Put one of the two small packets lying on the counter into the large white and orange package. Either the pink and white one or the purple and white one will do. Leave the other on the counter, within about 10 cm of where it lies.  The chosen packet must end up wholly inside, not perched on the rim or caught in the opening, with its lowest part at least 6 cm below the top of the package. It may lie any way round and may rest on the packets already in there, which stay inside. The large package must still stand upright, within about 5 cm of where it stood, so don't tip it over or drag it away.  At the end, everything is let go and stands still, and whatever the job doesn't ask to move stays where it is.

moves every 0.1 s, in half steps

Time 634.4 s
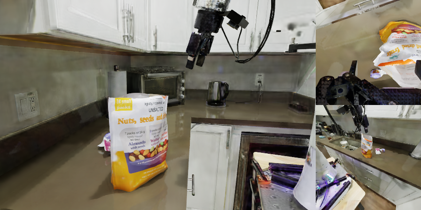C512 R528504408480596521448508415089e640429328

R486504521497504497486
R473510541494510494486
R456518565488516492489
R445526585485522488500
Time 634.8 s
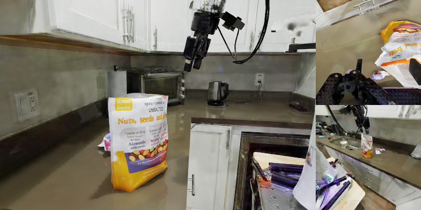C512 R526506412483597519446507416074e635426331

R437532595481524487500
R446528576484520490500
R447534575482522490500
R449540573482524490500
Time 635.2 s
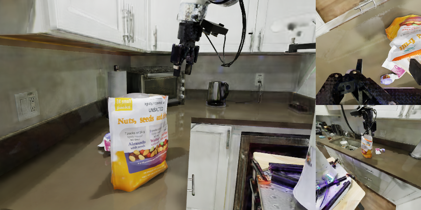C512 R520511422490599513438504422075e619419341

R448544577481528489500
R450554578477530488500
R450562578473532486500
R457560570473530486500
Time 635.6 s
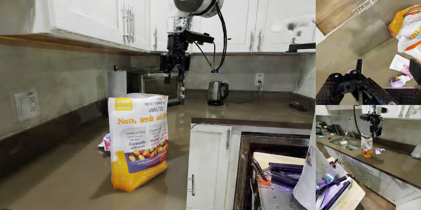C512 R514520431495600504428499430075e603416352

R459564564472532488500
R460568560472534488500
R465558551474530491500
R464562549474532491500
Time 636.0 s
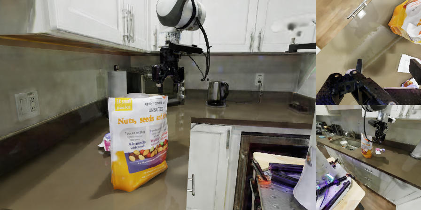C512 R510529438499600494420496441075e589418362

R462566548471534492500
R465556541475530493500
R462562542473532493500
R460566541472534495500
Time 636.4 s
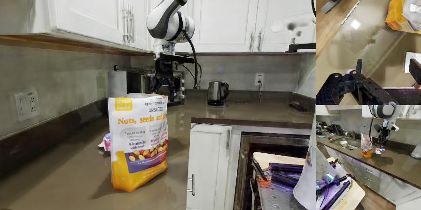C512 R506540443500598480411491456075e576424372

R462556536474530495500
R458560536473530497500
R453564537471534498500
R455552531475530500500
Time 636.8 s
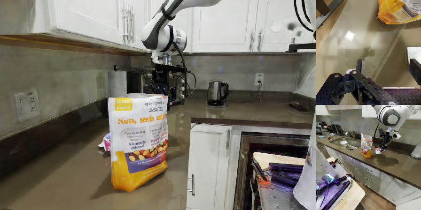C512 R501550447497595469405488471075e567431381

R448556533473532499500
R438558531472534501500
R440546526474530502500
R431546529474530502500
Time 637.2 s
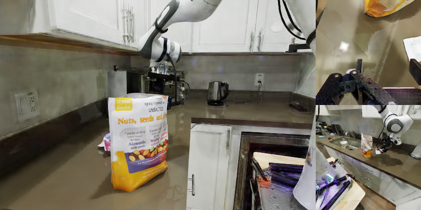C512 R495560451491591459402485487075e560440390

R422544528472532503500
R425536527475530504500
R415532530475530504500
R409526530475532506500
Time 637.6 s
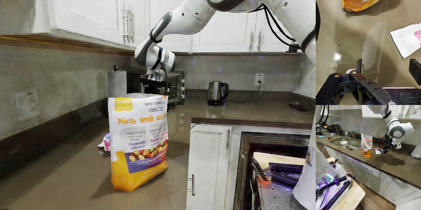C512 R486566454483586452402482503075e555450397

R408520527475530506500
R402512527475530506500
R397504528475530506500
R392500530474532508500
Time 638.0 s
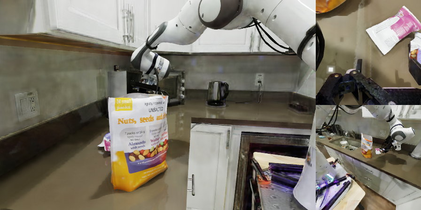C512 R473569456473580447404481519075e553461403

R419496525481522506500
R426492523483520505500
R434488519486518504500
R433484517488516504500
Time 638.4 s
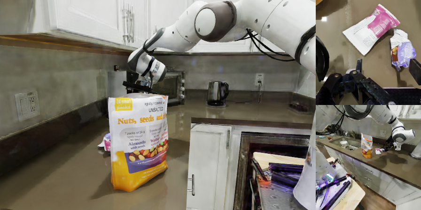C512 R463570459466576445407480530075e551469407

R440484515488514504500
R449486514488512504500
R464488511490510503500
R469490510492506504500
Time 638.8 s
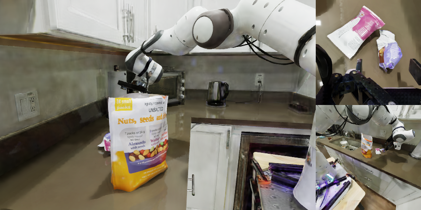C512 R457569460463575445408480535075e550474408

R472488507493504502500
R471488505493504502500
R471488505493504502500
R473490503493504502500
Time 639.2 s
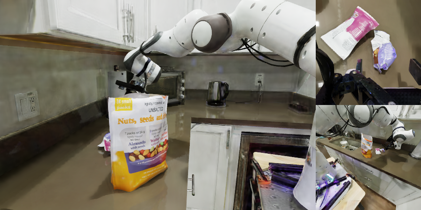C512 R454569461462574445409479536075e549477408

R473492503493504502500
R480492504493502502500
R484490503496502501500
R489490502
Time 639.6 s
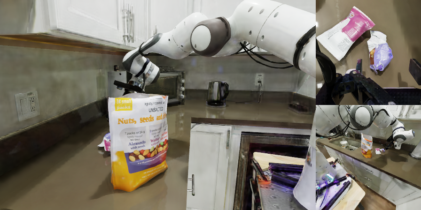C512 R452569461461574445409479536075e549479409

R493490502
R494490500
R494490500494502500500
R496492501
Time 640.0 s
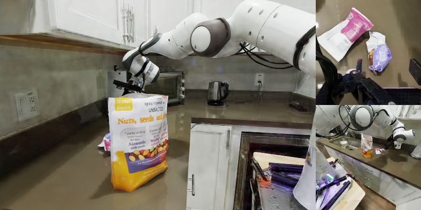C512 R451568461462574444409480536075e549480409

R496494501
hold
hold
hold
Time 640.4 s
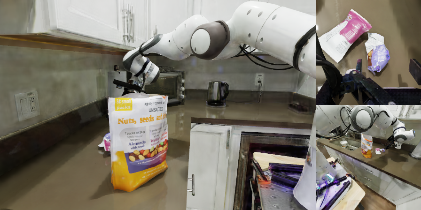C512 R451568461461573443409480537075e549481410

hold
hold
hold
R491526489
R484548480
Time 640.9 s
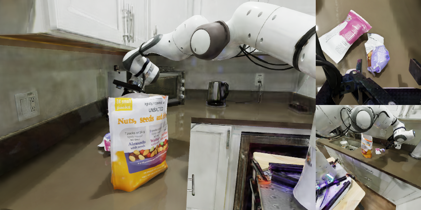C512 R450569460461572443409480537075e549482410

R482552479
R479560480504502501500
R477556486506502502500
R479550488506502502500
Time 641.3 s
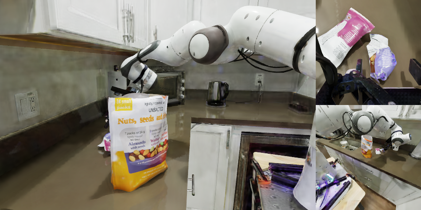C512 R448576456461571442409481538075e547485409

R482542490506502502500
R486536493506500502500
R487530495508500503500
R488528498508500503500
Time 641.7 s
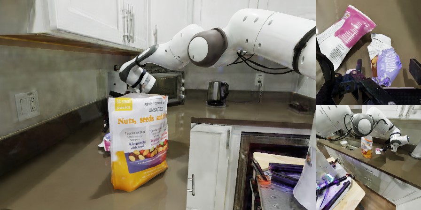C512 R447580455461571442410482539075e547488409

R488526498508500503500
R488526498508500503500
R489526496508498503500
R490522499508498503500
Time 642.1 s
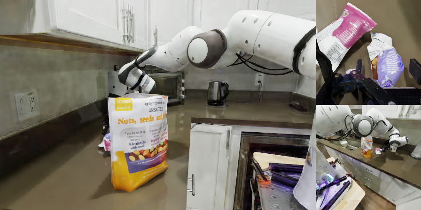C512 R446583453460571442410482539075e546489409

R493518502508498503500
R494514504508498503500
R494510506508498503500
R494510506508498503500
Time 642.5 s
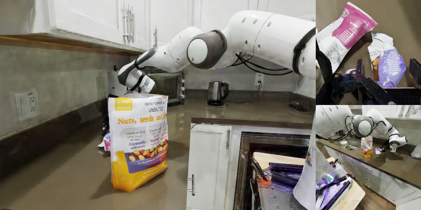C512 R446583453460571442410482539075e546489408

R494510506508498503500
R494510504508498503500
R497508503
R500504500
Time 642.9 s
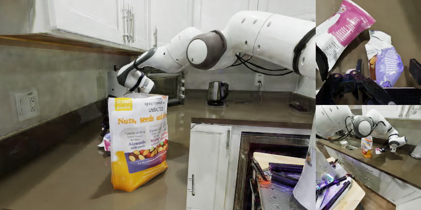C512 R444584454460572444410479538075e545489408

hold
R506500500
R506500500
R506500500
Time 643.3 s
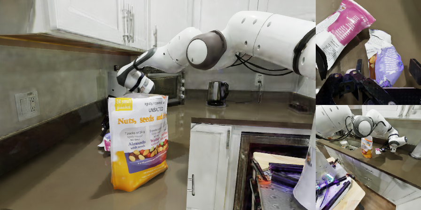C512 R444585454460573444410479538075e545489408

R505500498
R503498497
R501498496
R501496498
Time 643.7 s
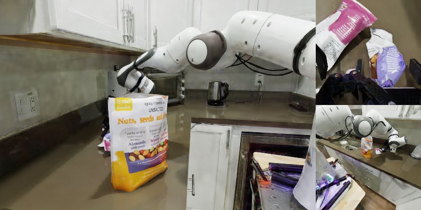C512 R445585454460573444410479538075e545489408

R501496498
R501496498
R503496499
R502496501
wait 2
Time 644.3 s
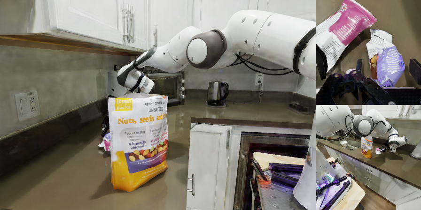C512 R445585454460573444410480538075e545489408

hold
hold
hold
R500500500500500500460
R498500499500500500460
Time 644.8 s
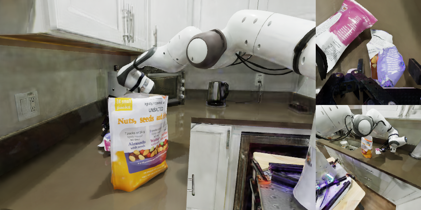C512 R445585454460573444410480538067e545489408

R498500499500500500460
R498500499500500500460
R498500499500500500460
R500500500500500500460
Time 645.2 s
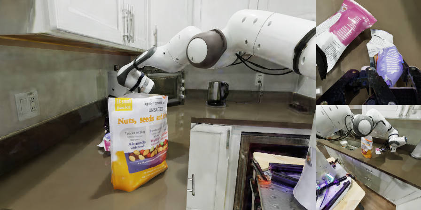C512 R445584454460573444410480538039e545488408

R500502500500500500461
R500502500500500500461
R500502500500500500461
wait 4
R508486503
R514470507
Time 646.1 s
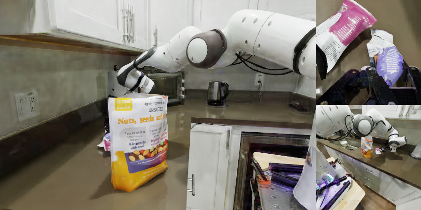C512 R445584454460573444410480538039e546487408

R547438506503500499490
R577408504505500498490
R605386496510498495490
R622374485515498494490
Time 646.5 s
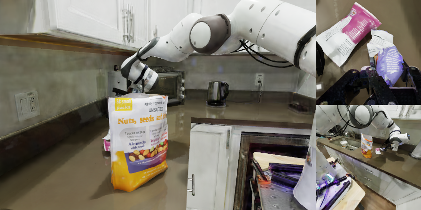C512 R452575457460575447410479537039e548475406

R633374472520486492490
R605410467515486493490
R605418460517478489490
R605420460521470488490
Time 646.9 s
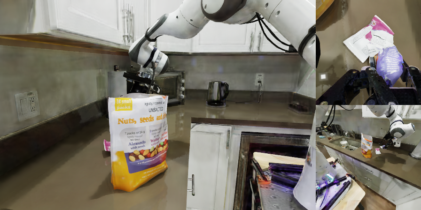C512 R467559455465579450407478530039e555454400

R612412463527462488490
R612398463529456491490
R611386462530454492490
R603384460528452493490
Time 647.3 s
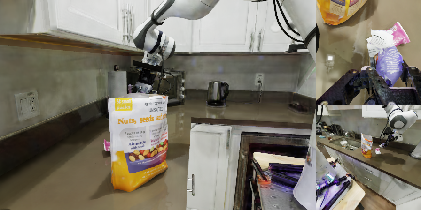C512 R480546452477587457403478507039e561440391

R599384458528452493490
R590384455527450495490
R583384455527450497490
R572382451528450499490
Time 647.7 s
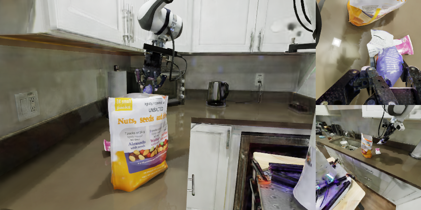C512 R490530447487593465404479482038e571429380

R563382448528450499490
R548382436527450501490
R533384425527452501490
R516402417525456502490
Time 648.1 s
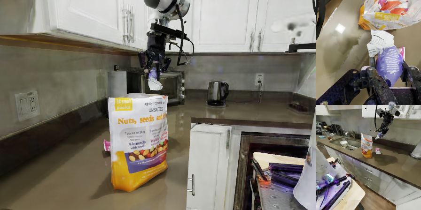C512 R495513438491596475412480458038e581421368

R503422412525458502490
R499440419523464502490
R492462421522466503490
R486476423521468505464
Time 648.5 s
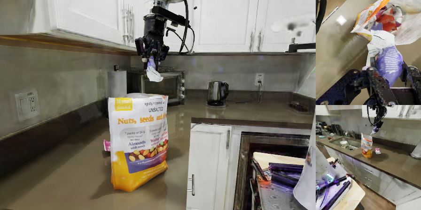C512 R493505424492598481421482441037e589418359

R482486424521470505464
R489490447518478502464
R490494454518480504490
R494496462516484503490
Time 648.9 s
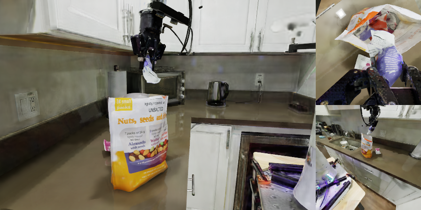C512 R490505413491599486429483432036e594417354

R494498464516484503490
R494496468514486503490
R494494475514488503490
R496494482512490502490
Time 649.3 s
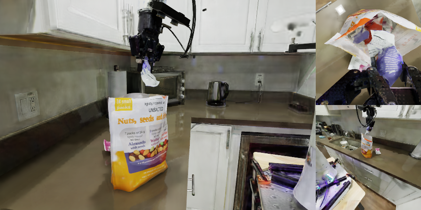C512 R489506406489599488433484427036e597416352

R496492488512492502490
R496492492510492501490
R496492494510494501490
R496492494510494501490
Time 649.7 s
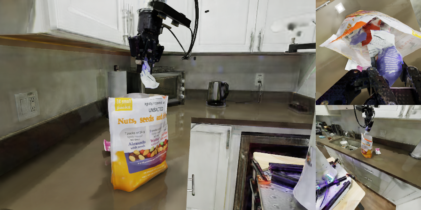C512 R489507403488599489435484426036e598416350

R494492494510494501490
R494490498511494500490
R495488502509496499490
R495488509509498499490
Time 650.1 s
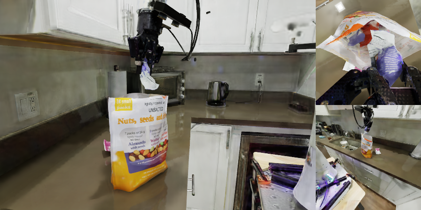C512 R488507401488599490436485425036e599416349

R496486511509498499490
R495486513509498499490
R495486513509498499490
R495488509506500500490
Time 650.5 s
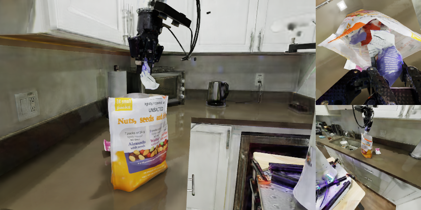C512 R488507402489599492437486423036e599416349

R495490507
R496492505
R496496505
R497498503
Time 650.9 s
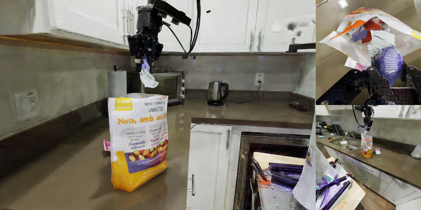C512 R488506402488599493437487423036e600416349

hold
hold
hold
hold
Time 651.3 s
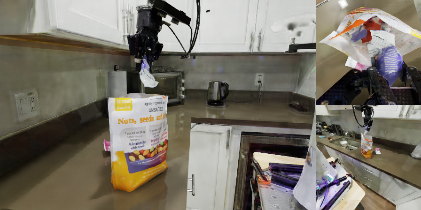C512 R488505402488599494436487424036e600416349

hold
hold
hold
hold
hold
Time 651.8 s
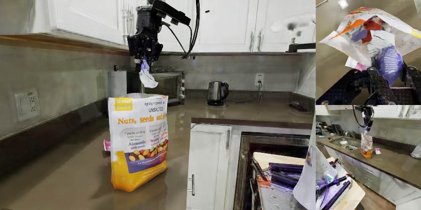C512 R488506402488599493436487424036e599416349

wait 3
R502520501503498497490
R499540502506498494490
R502560501505500493490
R501572498502500494490
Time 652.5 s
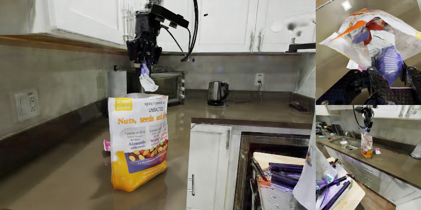C512 R488510402492599494437490423036e597416350

R501588496499502496490
R504598495499502497490
R503574497
R502576494500502500490
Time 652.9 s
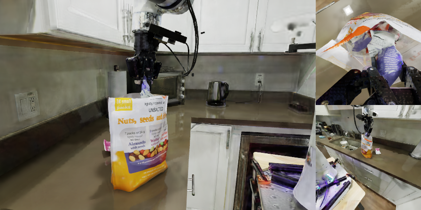C512 R488522402495600493436492424035e592417353

R501580492498502499490
R501562492
R500572489
R496580488499502502490
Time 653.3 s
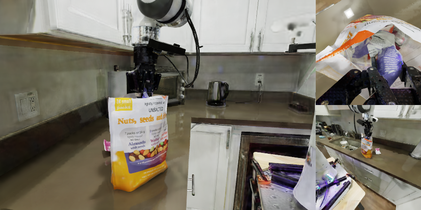C512 R488532401498600492436492424035e588417355

R496564488
R496570486
R494568485499502502490
R494562485
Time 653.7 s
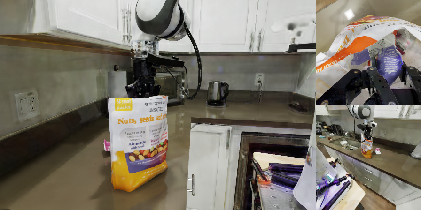C512 R488541401499600492436493424035e583419358

R494560485
R494552487499504502490
R494546487
R494538487
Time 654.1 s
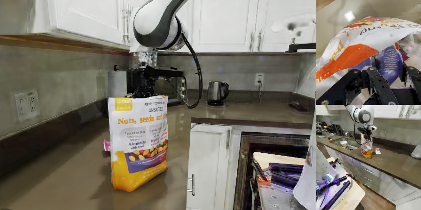C512 R488549400500600491435494424035e579420360

R493530489
R495526490
R497524490
R498522489501502503490
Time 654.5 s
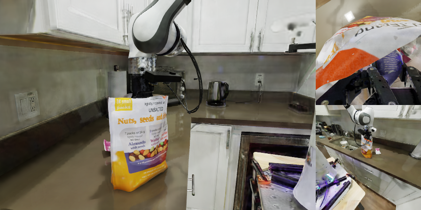C512 R487552400501600491435494424035e576421361

R498524489
R498518489
R496512492
R498508495
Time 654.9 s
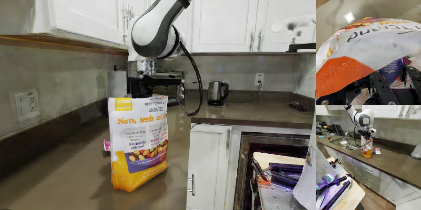C512 R487555399501600491435494424035e575422362

R498504495
R498502495
R499502496
R502504494
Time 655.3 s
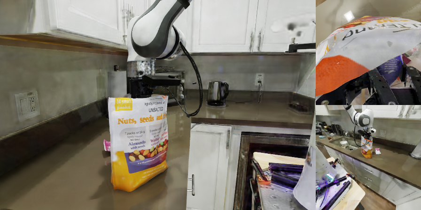C512 R486555399500600491435494424035e575422361

R504504495
R505500498
R504498499
R504496501
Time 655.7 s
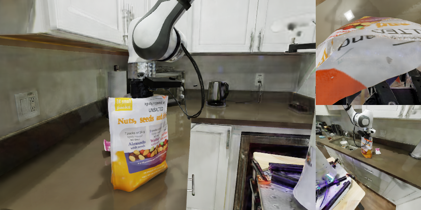C512 R487556398500600492435494425035e575422361

R502494501
R501494498
R501494496
R501496496
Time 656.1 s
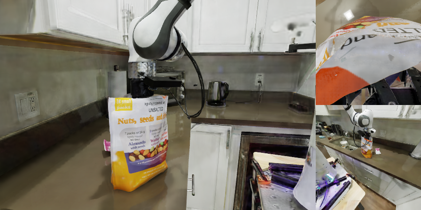C512 R487555398499600492434493425035e575421361

hold
hold
hold
hold
hold
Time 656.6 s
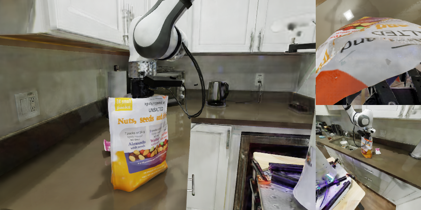C512 R487555398499600492434493425035e575421361

R500500500498500499526
R500500500498500499526
R500500500500500500526
R501500503500498500518
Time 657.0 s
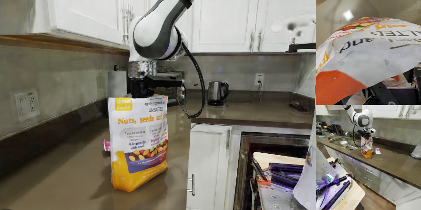C512 R487555398499600492434493425056e575421361

R501500503500498500509
hold
hold
hold
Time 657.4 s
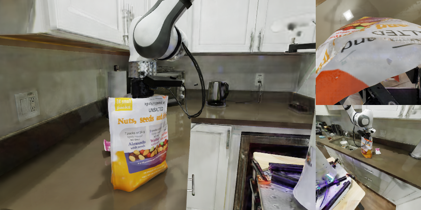C512 R487555398499600492434493425061e576421361

hold
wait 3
R503480503
R506458506499500502500
R509420511499498504500
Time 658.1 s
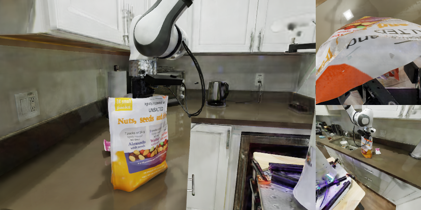C512 R487553399499600492435493425061e577421360

R512390515
R512370515499496504500
R510362514
R508362513
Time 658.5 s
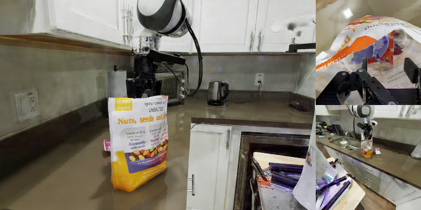C512 R489535401497600491436491424061e587418356

R506366513499498502500
R504370514
R501372515
R499384516
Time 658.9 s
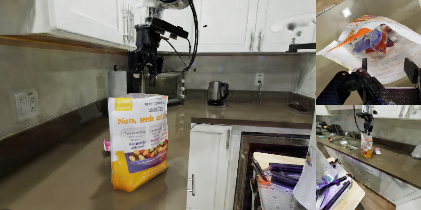C512 R490515402495599490437490423061e594416352

R497396516
R497434516
R495466513502500494500
R497492514502502494500
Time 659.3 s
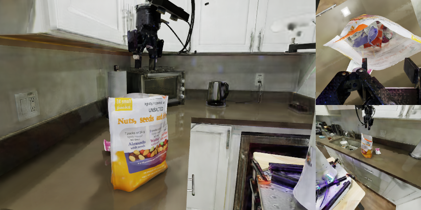C512 R490504402495599490437489423061e597416351

R498502512502502494500
R495506513504502495500
R495504513504502495500
R495504513504502495500
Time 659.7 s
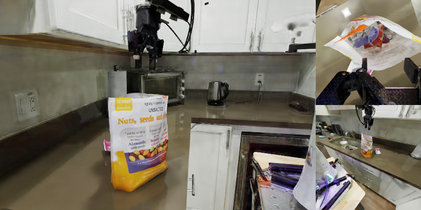C512 R490504403495599490437489423061e597416351

R496502511
R495502507
R497500503
hold
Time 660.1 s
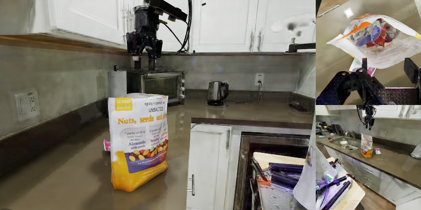C512 R489505404497600491437491423061e595416352

hold
hold
hold
hold
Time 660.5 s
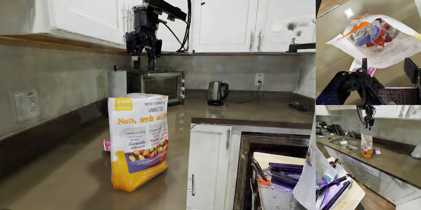C512 R489505404497600491436492423061e595416352

hold
hold
hold
hold
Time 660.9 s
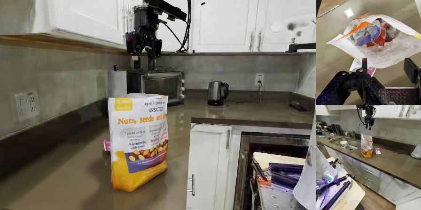C512 R489505404497600491436492423061e595416352

hold
hold
hold
hold
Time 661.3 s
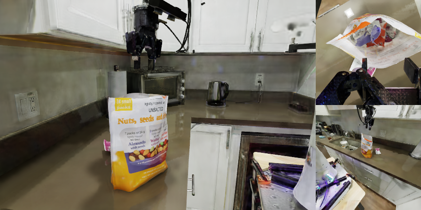C512 R489505404497600491436492423061e595416352

hold
hold
hold
hold
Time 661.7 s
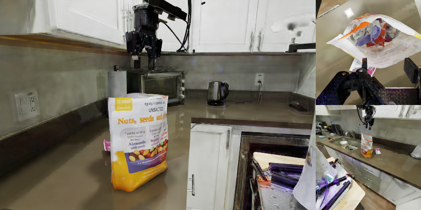C512 R489504404497600491436492423061e595416352

done
